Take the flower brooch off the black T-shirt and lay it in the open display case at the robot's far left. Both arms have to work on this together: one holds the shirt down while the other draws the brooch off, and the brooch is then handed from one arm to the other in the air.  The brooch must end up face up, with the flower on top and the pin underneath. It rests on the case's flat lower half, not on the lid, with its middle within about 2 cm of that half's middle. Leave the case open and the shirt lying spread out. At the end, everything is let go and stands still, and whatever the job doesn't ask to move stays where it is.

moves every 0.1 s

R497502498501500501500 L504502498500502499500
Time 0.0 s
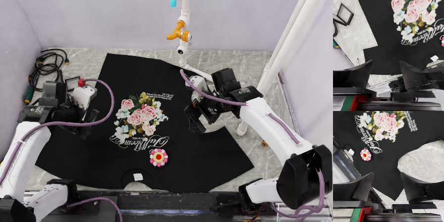C558 R530694363444578527556512582088 L430694359518583553587512452088

R493503495502501501500 L509504496500503499500
R484508488506503503500 L522510491501508497500
R475507484510504505500 L532513487502512495500
R479501490511505505500 L527508492503509495500
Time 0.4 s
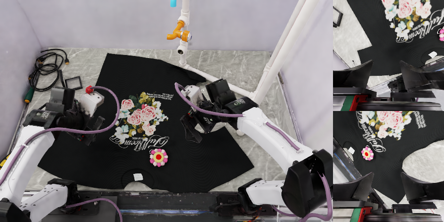C558 R526700356443578528555510583088 L435699354523584549582510444088

R476498495513507507500 L530506495505509493500
R472501498514509508500 L535507497505510491500
R470507492514509508500 L540511494505513490500
R466507489515509510500 L545512492504515489500
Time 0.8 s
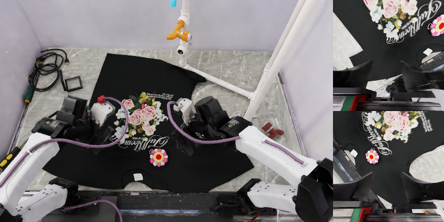C558 R518705349441573535555505583088 L444704350532583545575508434088

R465503495518511511500 L546511494505514488500
R466502498518512512500 L545511495505514488500
R465503499518513513500 L546512495505514487500
R466502502518514514500 L546511497505514487500
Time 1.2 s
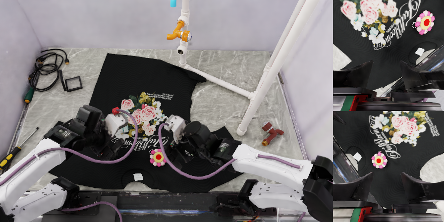C558 R509712341438564545557498582088 L455711345543581540563504423088

R468502504517514514500 L544511498505513487500
R476498508514513512500 L536506501504510488500
R481495512512512512500 L532504503504508489500
R483492512511511512500 L529501505504507489500
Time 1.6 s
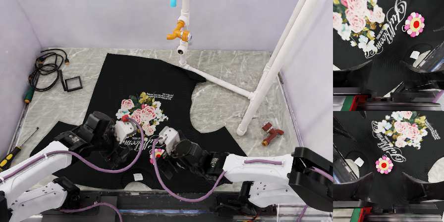C558 R503717339438556555562493578088 L462716344551578536556502417088

R485496510510510511500 L528503503504507490500
R487498506509508509500 L525503501503507490500
R489496507508507508500 L522500502503506491500
R490493508507506508500 L520498503503505491500
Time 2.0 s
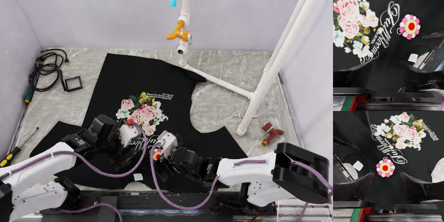C558 R500719339438551559565490576088 L466720343555576534551501414088

R492491508505506508500 L517496504503504492500
R494493507505505507500 L516497503502504493500
R495496506504505506500 L515499503502505493500
R495499505504504505500 L515501502501505493500
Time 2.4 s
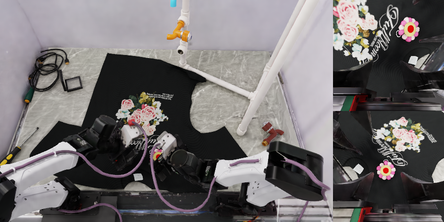C558 R498720340437547562567490574088 L468721343558575533549501413088

R496500505504504505500 L514500501501505494500
R497496505504504505500 L513497502502505494500
R497493505503504505500 L513494503503504494500
R497491505503503505500 L511493503503503494500
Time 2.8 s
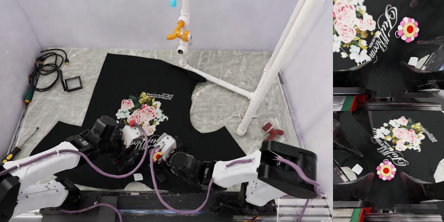C558 R498721340438545563567490573088 L469722343559574533548500413088

R498492505502503504500 L510494502502503495500
R498493504502503504500 L509494501502503495500
R499495504501503503500 L509494501502503495500
R500497503501502502500 L508495501502503496500
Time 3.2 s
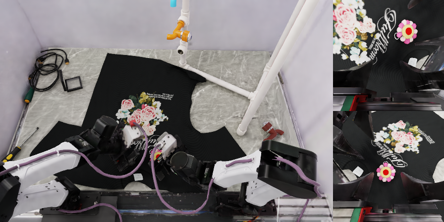C558 R498720341437543565569491572088 L470722343561573533548500412088

R500499501 L505496501501502497500
L503497501
hold
R501502499
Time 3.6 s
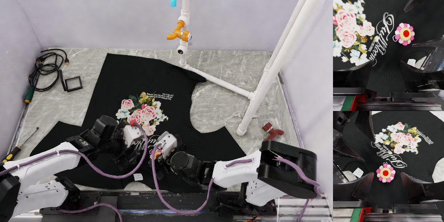C558 R497719341438541566570491571088 L472721344563570532546499411088

R501502499
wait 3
R500504499 L500503500
R499507498501500500500 L500506500
R499511498502501499500 L500510500
R498511499 L499513500
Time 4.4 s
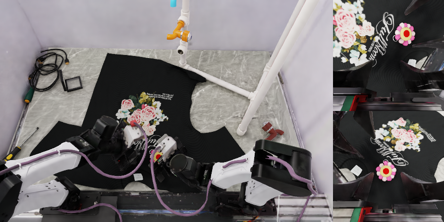C558 R498723340439543566569489572088 L472722344563571532545499411088

R497506501503501501500 L499512500
R497502503504502502500 L499510501
R496501502504502503500 L500508502
R496501502504501502500 L500508502
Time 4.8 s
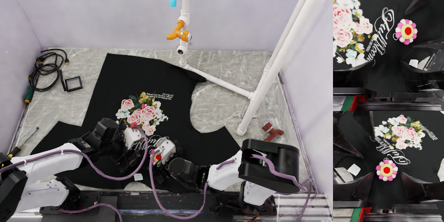C558 R497726340439542567570488571088 L472725343563571531545499411088

R498503502503501501500 L500508501
R500504502 L500507501
R501504501 L500505501
R502504500 L500503501
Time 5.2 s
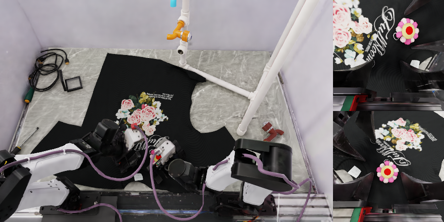C558 R496726340439539569571489570088 L472726344563570532545499411088

R502504500 L499503500
R503504500 L499503499
R503504500 L498503499
R503504500 L498503499
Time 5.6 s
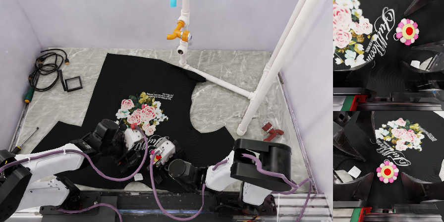C558 R496726340439539569571489570088 L472726344564570532545500411088

R503504500 L498503499
R503504499 L498503499
R503504499 L498503499
R503503500 L498503499
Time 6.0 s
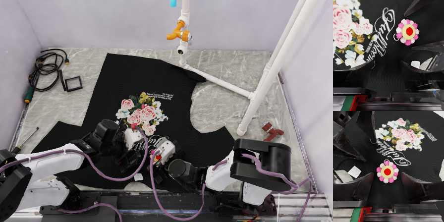C558 R496726340439539569571489570088 L472726344564570532545500411088

R502503500 L498503498
R502503499 L498502498
R502503499 L498502498
R502504499 L498502498
R502503499 L498502498
R502503499 L498502498
R502503499 L498502499
R502503499 L498502499
R502503499 L498502499
R502503500 L498502498
R502503500 L498502498
R501502500 L498502499
R501502500 L498502499
R501502500 L498502499
R501502500 L498502498
R502501500 L498503499
R502499500 L498504499
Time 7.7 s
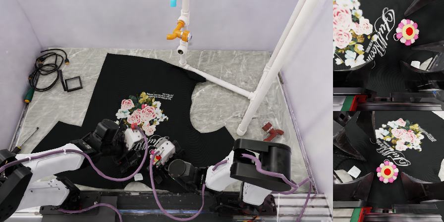C558 R496726340439539569571488570088 L472727344564570532545500411088

R502499500500499498492 L498504499
R501499499500499498492 L498504499
R500499499500499499484 L499503499
R499499499500499500484 L499503499
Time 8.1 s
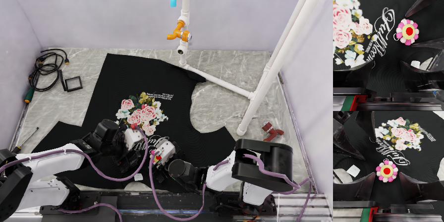C558 R497726340439540569570486570073 L472727344564570532545500411088

R499498500500500500484 L499503499
R498497500500500501484 L498503499
R498497501500500501484 L498503499
R498497501500500502484 L498503499
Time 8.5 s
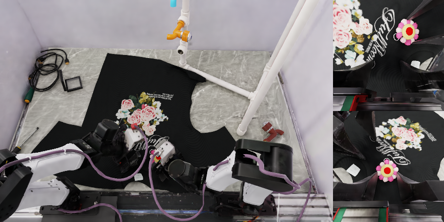C558 R497726340439541568570486570059 L472727344564570532545500411088

R498497501500500502484 L498504498
R498497501500500502492 L498503498
R498497501500500502492 L498503498
R498497501500500502492 L498503499
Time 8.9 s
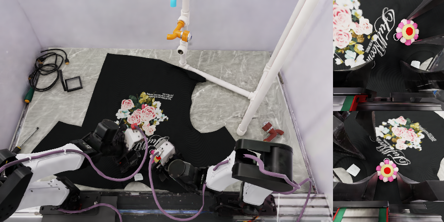C558 R497726340439541568570485570059 L472727344564570532545500411088

R498497500 L498503499
R498497500 L498503499
R499497500 L498503498
R499498500 L498503499
R499498500 L498503499
R499498500 L498503498
R499498500 L498503498
R499498500 L498503499
L498503499
L498504499
L498503499
L498503498
L498503499
L498503499
L498503499
L498503498
L498503499
L498503499
L498503499
L498503499
L498503499
L498503499
L498503499
L498504499
R499498501 L499502499
R499497501 L500500500500500500500
R498495501
R498493502
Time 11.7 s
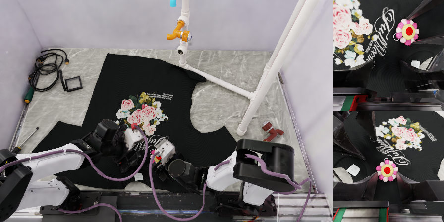C558 R498726340439541568569486571059 L473727344564569532545499411088

R497491502
R496489503
R493484506500496500490
R490478508500492500490 L498501501
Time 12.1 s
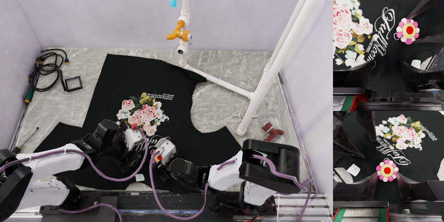C558 R499726339439544566568487572059 L473726344565569532545499410088

R487471512499485499490 L498500501
R482466514500478498490 L498500501
R480464516500473498490 L498497501
R480470512499469496490 L498493501
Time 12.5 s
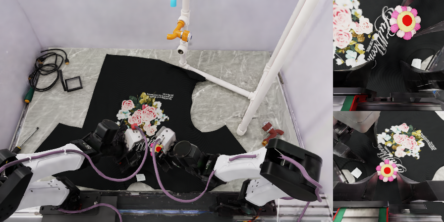C558 R497718345431546556558489581059 L473727344565569532545499411088

R482477508498467494490 L498484502502501495500
R482478508497466494490 L498474504503503491500
R483477509497465495490 L502464509505505484500
R484478510497464496490 L509455512508508478500
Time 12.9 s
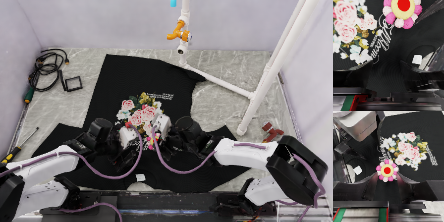C558 R495711351421551535535491593059 L468724344565568534547498412088

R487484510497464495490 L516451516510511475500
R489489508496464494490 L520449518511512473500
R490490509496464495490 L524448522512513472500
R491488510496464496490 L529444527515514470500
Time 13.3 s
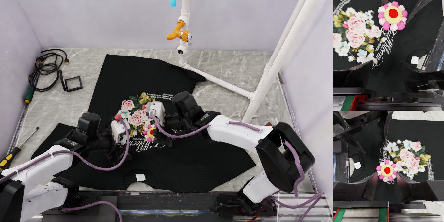C558 R492707357418556510508494599059 L468717348576555533544492411088

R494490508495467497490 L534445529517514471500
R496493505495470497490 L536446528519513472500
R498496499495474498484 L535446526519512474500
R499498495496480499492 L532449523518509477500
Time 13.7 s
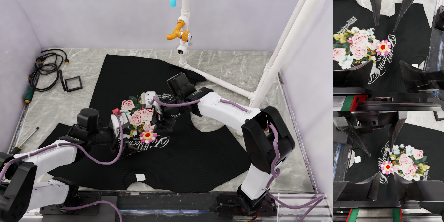C558 R491705362421560489484497599040 L474713353586540530537490408088

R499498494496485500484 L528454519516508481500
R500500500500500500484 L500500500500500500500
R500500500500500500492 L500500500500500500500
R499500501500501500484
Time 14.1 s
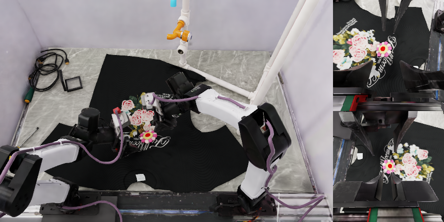C558 R492706361422561484480500598022 L475715353587540530537488408088

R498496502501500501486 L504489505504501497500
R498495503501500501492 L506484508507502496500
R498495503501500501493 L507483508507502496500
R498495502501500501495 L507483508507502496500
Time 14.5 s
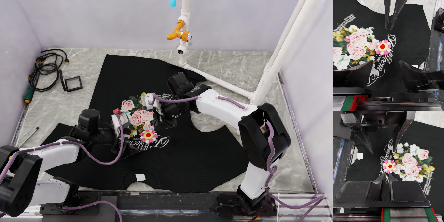C558 R492706361422561484480500598004 L474716353586541530538487408088

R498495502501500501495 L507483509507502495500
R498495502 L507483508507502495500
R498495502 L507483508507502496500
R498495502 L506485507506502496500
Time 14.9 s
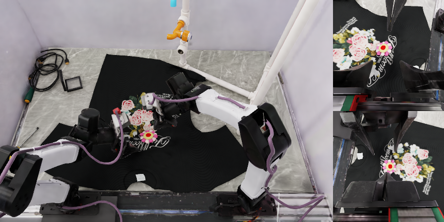C558 R492706361422561484480500598000 L475715354587539531538489408088

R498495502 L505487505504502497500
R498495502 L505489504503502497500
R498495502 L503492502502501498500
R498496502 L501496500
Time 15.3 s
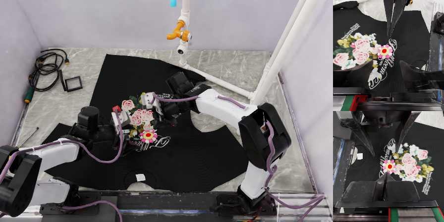C558 R492706361422561485480499598000 L476712355588536531536491407088

R499497501
hold
L500502499
L500503499
R499501500500501500540 L498503500
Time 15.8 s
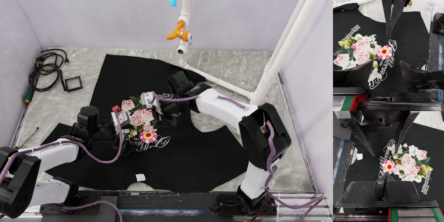C558 R492705361422561485480499598005 L476711355588535531536492407088

R498502500500503500540 L496503501499500502500
R496506501498509500540 L490503504499499505500
R495511501497514499540 L484503508498498508500
R495519501495519498540 L476504512498497512500
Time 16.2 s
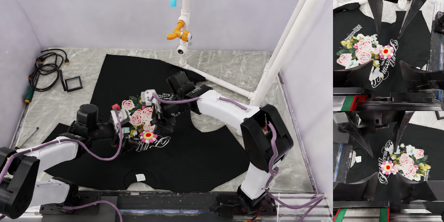C558 R491705362421560491488500599069 L474710357587537532537494407088

R494524500494521497530 L470507513497496515500
R493525502494524498509 L465512513496496518500
R494523504495525498500 L463516512495496519500
R496517505497520499500 L470518506495497516500
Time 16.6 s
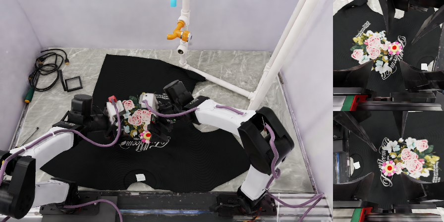C558 R489711361422563502508506599087 L467708364581546535540499408088

R497514506498518499500 L472522504494497516500
R498513506499517500500 L475524502493497515500
R499515503498516499500 L475520505494496515500
R500515501498513499500 L478517505495496513500
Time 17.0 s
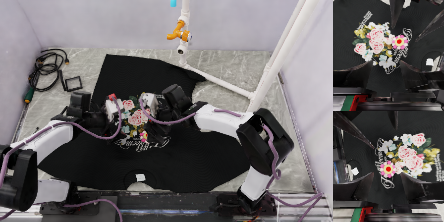C558 R488713362423563512522509597087 L462710366576555535541501409088

R500513502499512499500 L480517504496496511500
R501514502499511499500 L482517503496497510500
R501515501499511498500 L483518503496496510500
R501515500499511498500 L484516504496497510500
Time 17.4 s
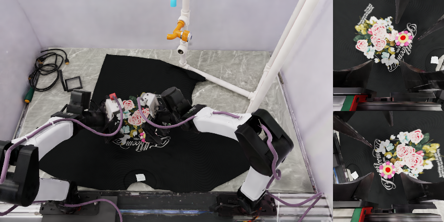C558 R487714363425564518532510594087 L460713367572560535542503409088

R501514500499509498500 L486514503496497508500
R503515500499508498500 L487514503496497508500
R503515500499508499500 L488514502496497507500
R503515499500506498500 L489513500496497507500
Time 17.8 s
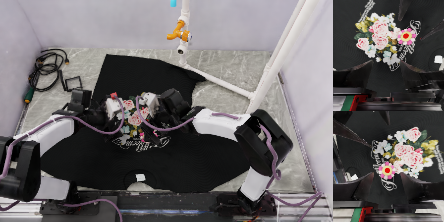C558 R487715364427564523538511592087 L459714369570562535542503409088

R503514498500504498500 L490511499497497506500
R502512498 L490510498497497505500
R503512498 L491509498497498505500
R503512498 L492509497497498504500
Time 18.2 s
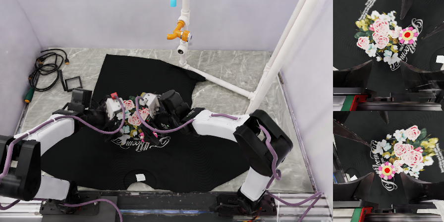C558 R487716363428564524540511591087 L458715369569564535543504410088

R502511498 L492508497497498504500
R501507499 L494506498497498503500
R500504500 L496505499
R500504500 L498502500
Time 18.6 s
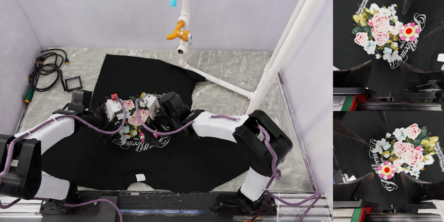C558 R488717363428564526541510591087 L456717368566567534544503410088

R501505499
R501505499 L500498501
R501505499 L501498501
R501503499 L501498501
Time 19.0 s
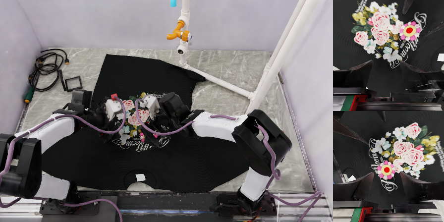C558 R488718363428565526541510591087 L456717368566567534545502411088

L501498501
L501498501
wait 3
R500502499 L500502500
R499504498 L499504499
R498511497499500500500 L496512499498500500500
R497515496 L495518497497500501500
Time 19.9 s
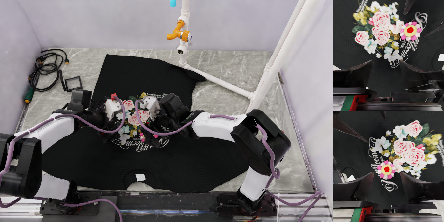C558 R488720363429566525541510591087 L455718368565568535545502411088

R497514497498500500500 L495520497496500501500
R496511499 L497520495497501501500
R496506501 L497518495
R495505501 L497518495
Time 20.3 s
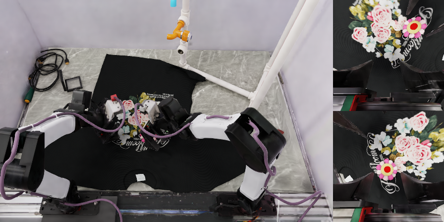C558 R488724362430567523541512590087 L454721369564569533545501411088

R496506500 L497518494
R496506500 L498518493498501500500
R496506501 L499517493
R497506501 L500517493
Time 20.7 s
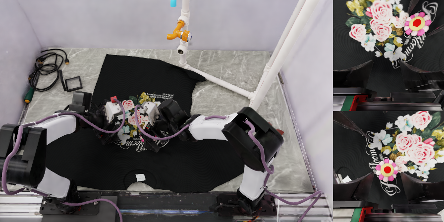C558 R488726361429567523541512590087 L453724369564570533545501411088

R497503501 L500515493
R498502501 L500512493
R498502500 L500509493
R498502500 L500508493
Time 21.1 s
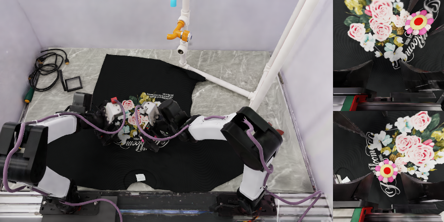C558 R487727362429566524541511591087 L453725369564570533545501411088

R499502499 L500509492
R499502499 L500509492
R499502499 L500508492
R500502499 L501504496
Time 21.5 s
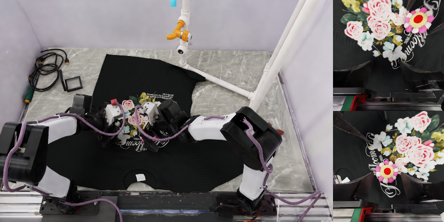C558 R487727362428565524541511591087 L453727368564569532545500411088

R501502499 L500503497
R501502499 L500503496
R501502499 L500503496
R501502499 L500503497
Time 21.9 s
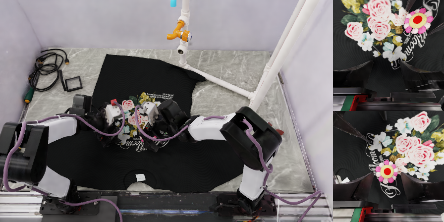C558 R487727362428565524541511590087 L454727368565569533545500411088

R501502499 L499503497
R501502499 L499503497
R501502499 L499502497
R501502499 L499502497
R501502499 L499502497
R501502499 L499502497
R501502499 L499502497
R501502499 L499502497
R501502499 L499502497
R501502499 L499502497
R501502499 L499502497
R501502499 L499502497
R501501499 L499502497
R501501499499500499492 L499502497
R501500499499500499492 L499502497
R501500499499500499484 L499502497
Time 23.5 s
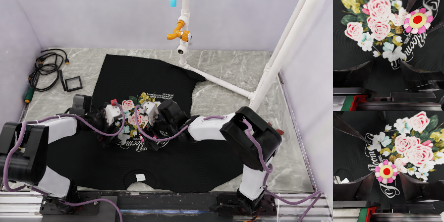C558 R487727362429565525542511590079 L454727368565569533545500410088

R500500497499499500484 L499502497
R500500497499499500484 L499502497
R500499497499499500484 L499502497
R500499497499499500484 L499502497
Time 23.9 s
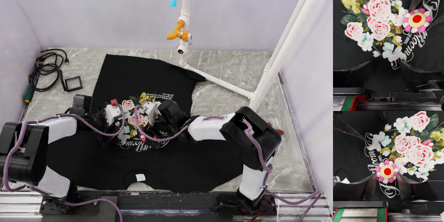C558 R487727362429566525542511590060 L454727368565569533545500410088

R500499498499499500484 L499502497
R500499498499499500484 L499502497
R500499498499499500492 L499502497
R500499498499499500492 L499502497
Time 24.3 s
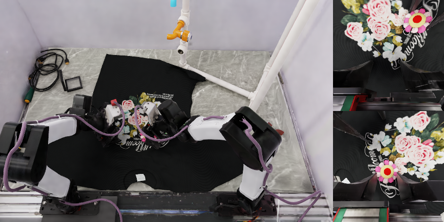C558 R487727362429566525542511590058 L454727368565569533544500410088

R500499499499499500492 L499502497
L499502497
L499502497
L499502497
R499498499 L499502497
R499498499 L499502497
L499502497
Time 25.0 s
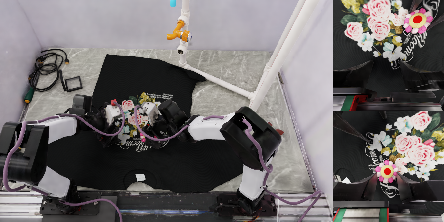C558 R487727362429566524542512590058 L454727368565569533544500410088

L499502497
L499502497
R500497500 L499502497
R501495499 L499502497
R501490499 L499502497
R501484500 L499502497
R500479500503493501490 L499502497
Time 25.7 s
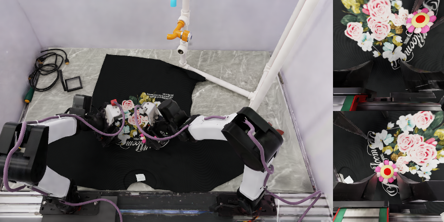C558 R487726360429567521540514590058 L454727368565569533544500410088

R500476503506487501490 L499502497
R498471506510482503490 L499502497
R497467511513480505490 L499502497
R496462514515479506490 L501496499500500500500
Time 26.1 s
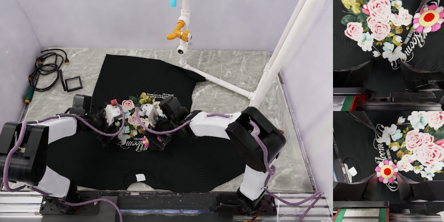C558 R490724356428569508526516595058 L454727368565569533544500410088

R494458516518478508490 L502490500501501499500
R493456518519477509490 L506476497503503493500
R494457517519477509490 L511463495505504487500
R495459517519477509490 L520452493508506481500
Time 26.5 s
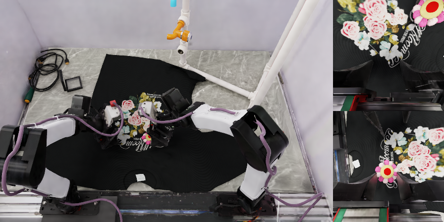C558 R490718357425566496504511599058 L454724365567567530543497410088

R496460515518477509490 L529444494511506475500
R496467514516482508490 L528452497510506478500
R498469514516483508490 L533454496510506477500
R499471513516482507490 L538453496512506476500
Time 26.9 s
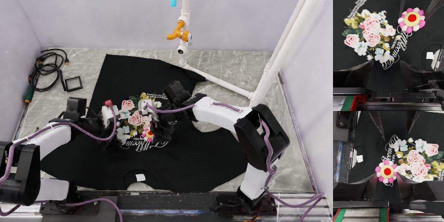C558 R491712357424564486486505599058 L459717360578555530539494408088

R498474514515486507490 L535457498512506478500
R497476516514488507490 L540453500514506476500
R497482514512491506490 L541452505515506476500
R497484514511493505490 L539454505514505477500
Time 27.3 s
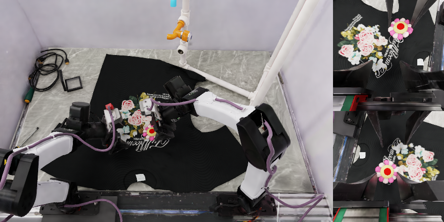C558 R492708357424562480474500597058 L468713356586542528535491407088

R496486516510495505490 L538454508515505479500
R495489516509497504490 L533455512515504481500
R494490517509498504490 L529459513514503483500
R494491517508499504490 L526464511512503485500
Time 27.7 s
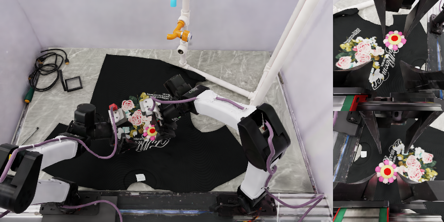C558 R492707357425562478471499596058 L475710357591532528531492405088

R494492518508500505490 L523465510511502487500
R494493516507500504490 L520466510511502488500
R495494513506500504490 L518468510511501490500
R495496508505500503490 L517471511510500491500
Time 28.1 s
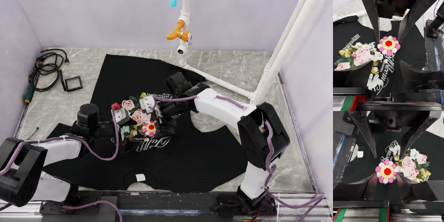C558 R491706360423561481471494595058 L479708357593526526529492405088

R497497505503500502490 L516473511510500493500
R499499502 L514473512509499493500
L511473512510499494500
L509471513510498493500
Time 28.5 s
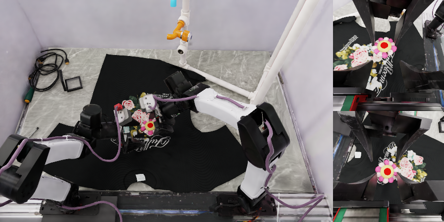C558 R490705361422560482471490595058 L482708356594525525528492404088

R501501498 L508471514510498493500
R501501498 L508471514510499493500
R501501498 L508472513510499493500
R501501498 L508473512510499494500
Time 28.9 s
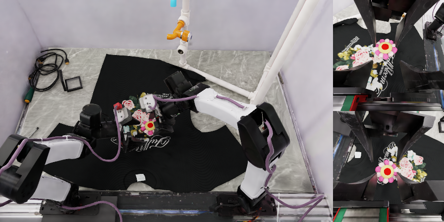C558 R490705361422560482471490595058 L482706357594523526529493404088

R501501498 L507476511509499495500
R501501498 L505480509508499496500
R501501498 L503485506506500497500
R501501499 L501492503504500498500
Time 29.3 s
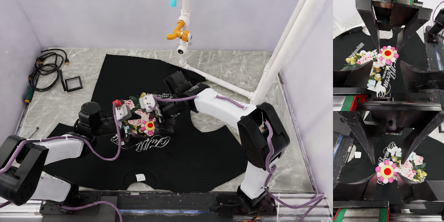C558 R490705361422560482471490595058 L483702360594518528529498404088

R501501498 L500497501
R501501498
R501501498 L500502498
R501501499 L499503498
R501501499 L499503499
L499503499
L499503498
L500503498
L500503498
L500502498
L499502498
L499502499
L500502498
L500502498
L500502499
L504502499
L508502499498500499500
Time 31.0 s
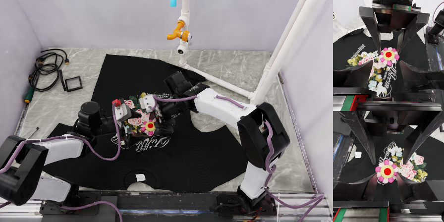C558 R490705361422560482471491595058 L484700360594517529529500404088

L510501500
L509501503
L507500506499498498500
L508499508499497498500
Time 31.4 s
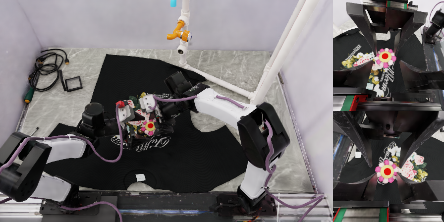C558 R490705361422560482471491595058 L487702358595517526527497404088

L509499509499497498500
L510497508499497498500
L508495509500497498500
L505493510501497498500
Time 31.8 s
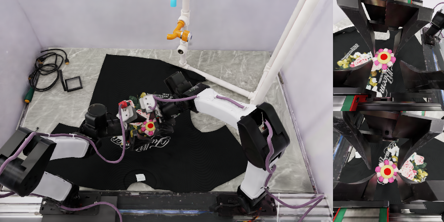C558 R490705361422560482471491595058 L488703358595518525527494404088

L504492511502497498500
L503492511502497498500
L503492511502497499500
L503493510502497499500
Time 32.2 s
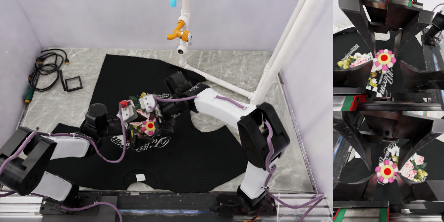C558 R490705361422560482471491595058 L489703359595517526527494404088

L502494509502497499500
L501498505
L500500502
hold
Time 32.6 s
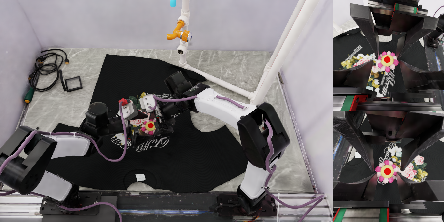C558 R490705361422560482471491595058 L489702361594516529530495405088

hold
hold
hold
L500499499501501500492
L500499499500501500492
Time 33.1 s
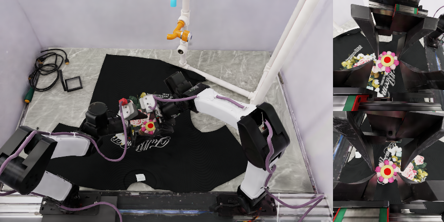C558 R490705361422560482471491595058 L489702361594516529530495405083

L500499499500501500484
L500499499500501500484
L500500499500501500484
L500500500500500500484
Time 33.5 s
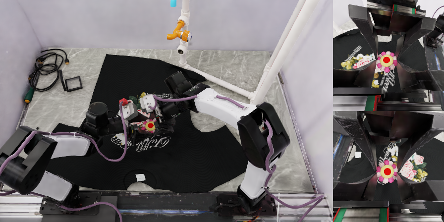C558 R490705361422560482471491595058 L489702361595516528529495404064

L500500500500500500484
L499500500500500500484
L499500500500500500492
L499500500500500500492
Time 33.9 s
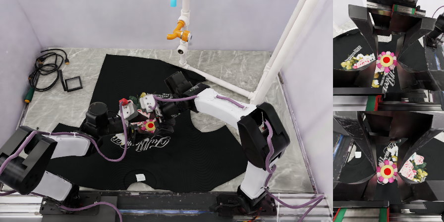C558 R490705361422560482471491595058 L489702360595516528529495404064

L500500500500500500492
hold
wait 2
R500500499500500500519 L500499500
R500500500499500500519 L501498499501501499490
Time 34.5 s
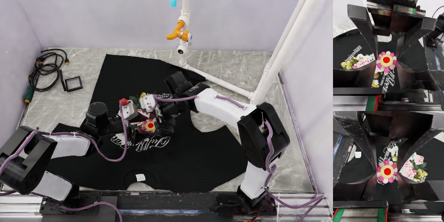C558 R490705361422560482471491595060 L489702360595516528529495404064

R506499501499500500527 L501498499
R511498503500500500513 L501498499
R525495507500500501508 L497498499
R536492510 L494498500
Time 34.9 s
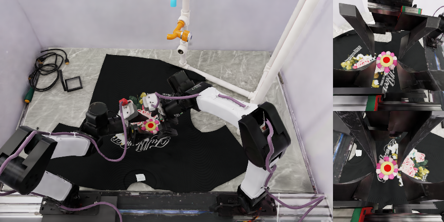C558 R494705363422560482473493596087 L489702361595516528529495404064

R533491508 L493499500
R535489507502497501500 L486499503500495500490
R535489505502496501500 L480500505500491500490
R530489505502496502500 L480501504500490500490
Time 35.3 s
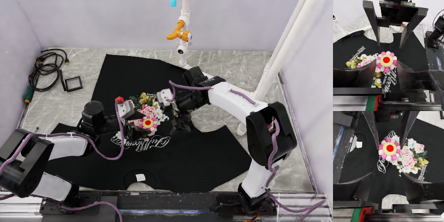C558 R506704366422561483474494596087 L486699362594513531532497405064

R524487506503496502500 L475508509497484501490
R516487504503495503500 L472512514495478502490
R508488502503495503500 L469512522495473502490
R504491502503497502500 L467511526496470501490
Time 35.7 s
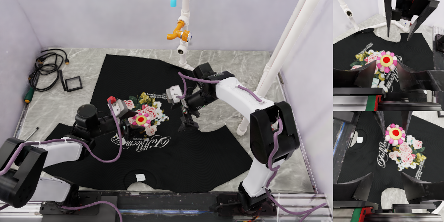C558 R512703368422560483473493596087 L480699366587514547548497412064

R501494501502497502500 L467512530495468501490
R498494502502498502500 L467514531495467501490
R498494502502498502500 L468510534496467501490
R498493503502498502500 L468509535497467501490
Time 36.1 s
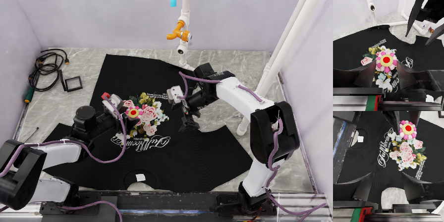C558 R512702367422560482472493596087 L472701374571517568570496428064

R498494503502499502500 L468509535497467501490
R499495503 L470509536497467501490
L473505537498467500490
L474500539500467500490
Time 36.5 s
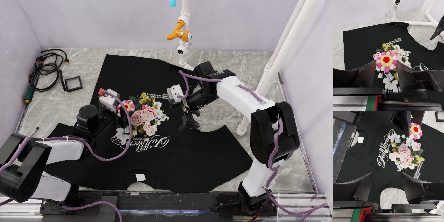C558 R512701368421559482471491595087 L464704384548522585587495451064

L475497539501467499490
L473497539501466499490
L473498538501466499490
L472498537501466499490
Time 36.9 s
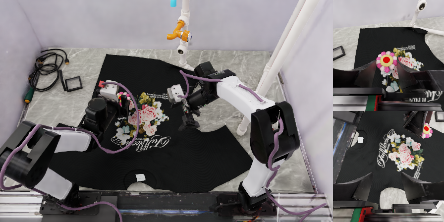C558 R512701368421559482471491595087 L459704394524522595597496476064

L471501534500466500490
L470503532500466500490
L468506529498467501490
L467510527497467501490
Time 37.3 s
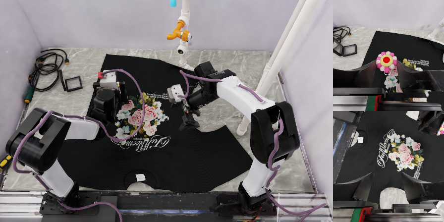C558 R512701368421559482471491595087 L453703406496520598600496505064

L466512525497467501490
L466513523496466502490
L464515521496466502490
L461515520495466502490
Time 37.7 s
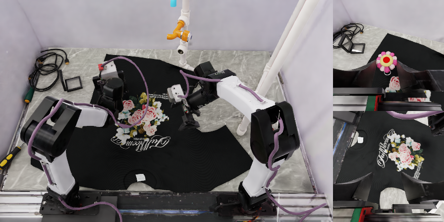C558 R512701368421559482471491595087 L447704415471521593595495531064

L458516518495465503490
L456518516495465503490
L455520512495465504490
L455522509494465504490
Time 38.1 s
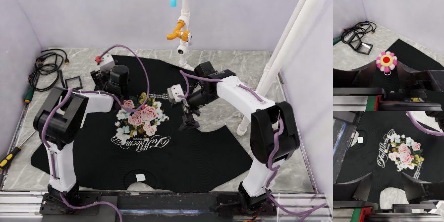C558 R512701368421559482471491595087 L439705425446522581582495556064

L455522505494466504490
L457520501494468504490
L462519495493473505490
L466518491493477505490
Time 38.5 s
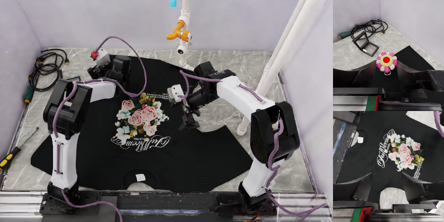C558 R512701368421559482471491595087 L430708430428524565566494575064

L470517489493480506490
L472516488494482506490
L474514488494484506490
L476513488494485507490
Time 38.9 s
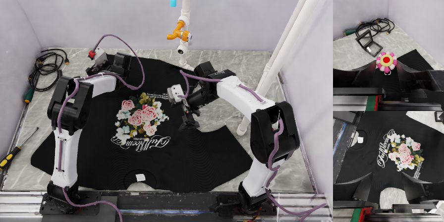C558 R512701368421559482471491595087 L426710431421526556556495582064

L479510488495488507490
L479509488495488507490
L479509487495488507490
L479507489495488507490
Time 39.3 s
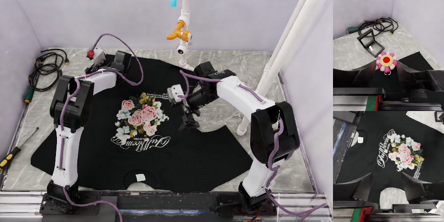C558 R512701368421559482471491595087 L424712432418527550551495586064

L481507488495490508490
L483507486495492508490
L485505485495494508490
L487504487496494508490
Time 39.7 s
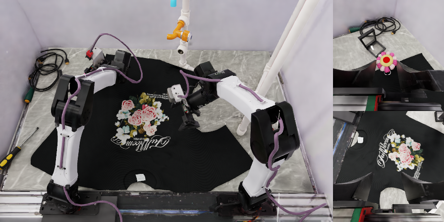C558 R512701368421559482471491595087 L423712432416528547548496588064

L487504488496495508490
L487503488496495508490
L488503489496495507490
L490504491496496506490
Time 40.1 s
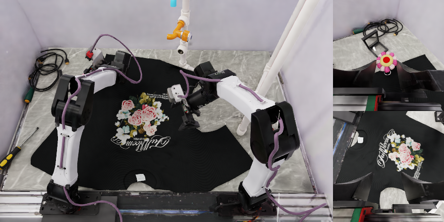C558 R512701368421559482471491595087 L421713430414525544546500589064

L493504493497498504490
L497501497
hold
hold
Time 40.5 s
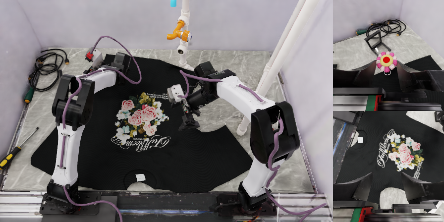C558 R512701368421559482471491595087 L419714429412523542544503590064

hold
hold
L502498501
L502496502
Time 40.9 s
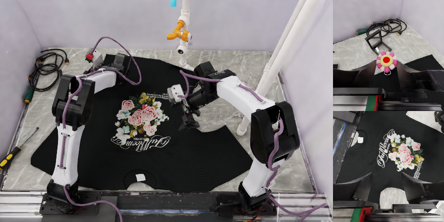C558 R512701368421559482471491595087 L419714428412523542544504590064

L502496502
L502496502
L502497501
L501497501
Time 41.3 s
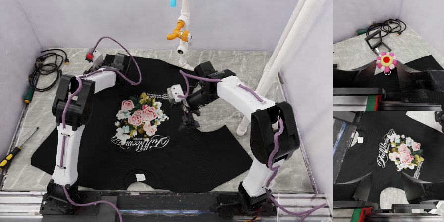C558 R512701368421559482471491595087 L419714428412523542544503590064

L501497501
L497498502
L492499503501500499490
L478502505500499498490
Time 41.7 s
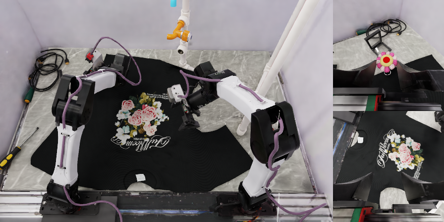C558 R512701368421559482471491595087 L419715428412523542544504590064

L468503507
L468502508500499497490
L474504508
L483505510501502497490
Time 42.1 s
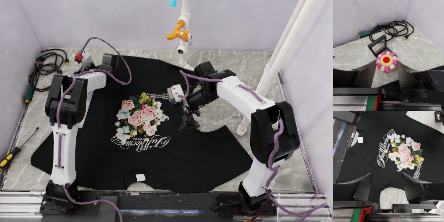C558 R512701368421559482471491595087 L408717428410524538540505591064

L489506509501503497490
L491506508501503497490
L491506507501502497490
L492507506501502497490
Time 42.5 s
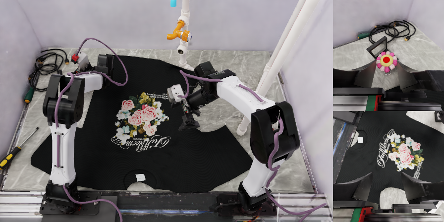C558 R512701368421559482471491595087 L403718429411524538540505591064

L496505506501502498490
L497508505500503498490
L498510504500503498490
L498513504500502498490
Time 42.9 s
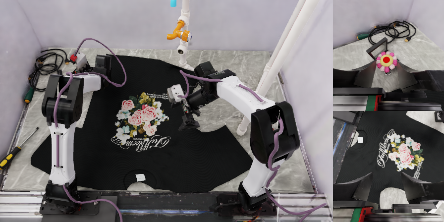C558 R512701368421559482471491595087 L402719429411524539541505591064

L497513504500502497490
L499511504500502497490
L500512503499502498490
L501512503499502498490
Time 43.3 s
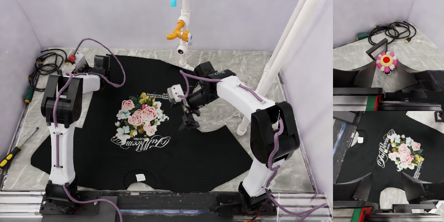C558 R512701368421559482471491595087 L401719429411524539541503591064

L501511503498502498490
L501512502498502498490
L501512502498502498490
L501511502
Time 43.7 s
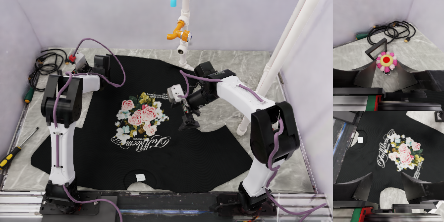C558 R512701368421559482471491595087 L401719430412525540542503591064

L500510501
L500509500
L500507500
L500503500
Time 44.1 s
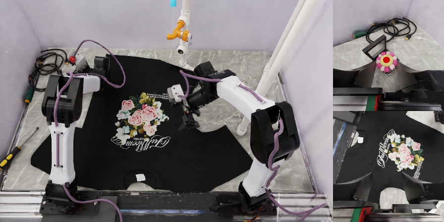C558 R512701368421559482471491595087 L401722430412526540543504590064

hold
hold
hold
hold
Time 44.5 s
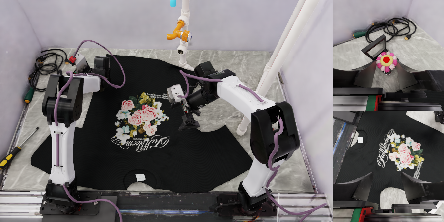C558 R512701368421559482471491595087 L401722430412526540543503590064

L500499500500500500515
L500499500500500500515
L500499500500500500513
hold
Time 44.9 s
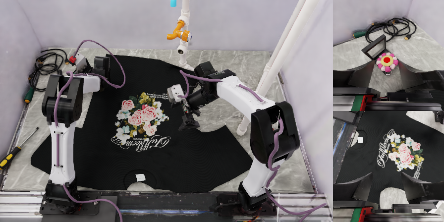C558 R512701368421559482471491595087 L401722430412526540543503590078

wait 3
L504495498
L508492496
L520482492
L532471488
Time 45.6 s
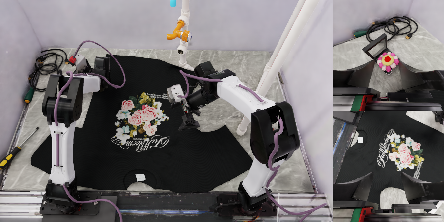C558 R512701368421559482471491595087 L402723429412528539542506590078

L542460487
L548446489504499501500
L537446491506498501500
L523454490505496502500
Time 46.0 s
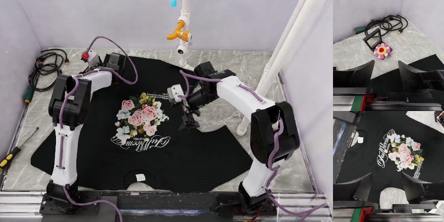C558 R512701368421559482471491595087 L417715428414529543546505589078

L508468488503496503500
L500476491502496503500
L500480493502497503500
L501479496503498502500
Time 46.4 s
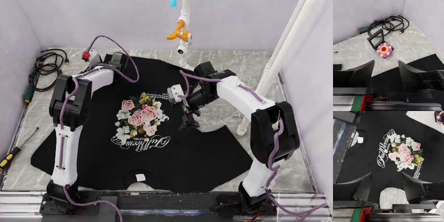C558 R512701368421559482471491595087 L418714426413529541544506590078

L501478498504498502500
L502477500505498502500
L502478500505499502500
L502482500504499501500
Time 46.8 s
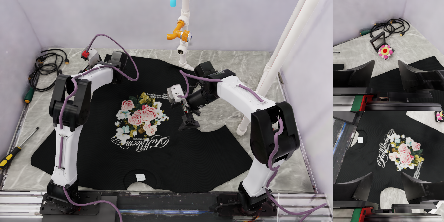C558 R512701368421559482471491595087 L417711426412527539542506590078

L501488500
L501496500
L501503500
L500505499
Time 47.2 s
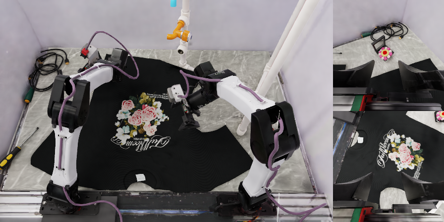C558 R512701368421559482471491595087 L418707426412525540542503591078

L501505500
L500505500
L501505500
L500505500
L501504500
L500504500
L501504500
L501504500
L501504500
L500504500
L500504500
L500504500
L501504500
L500504500
L500504500
L500504500
L501504500
L501503500
hold
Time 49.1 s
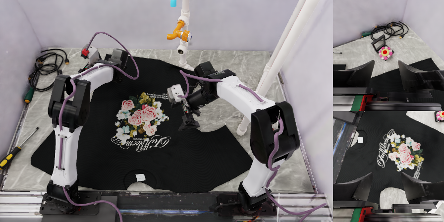C558 R512701368421559482471491595087 L418708426412525539542504591078

hold
hold
hold
hold
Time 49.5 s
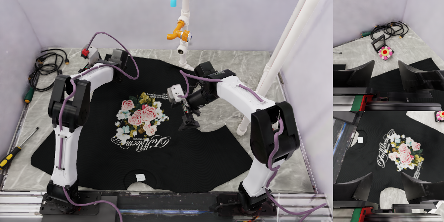C558 R512701368421559482471491595087 L418708426412526539542504591078

done
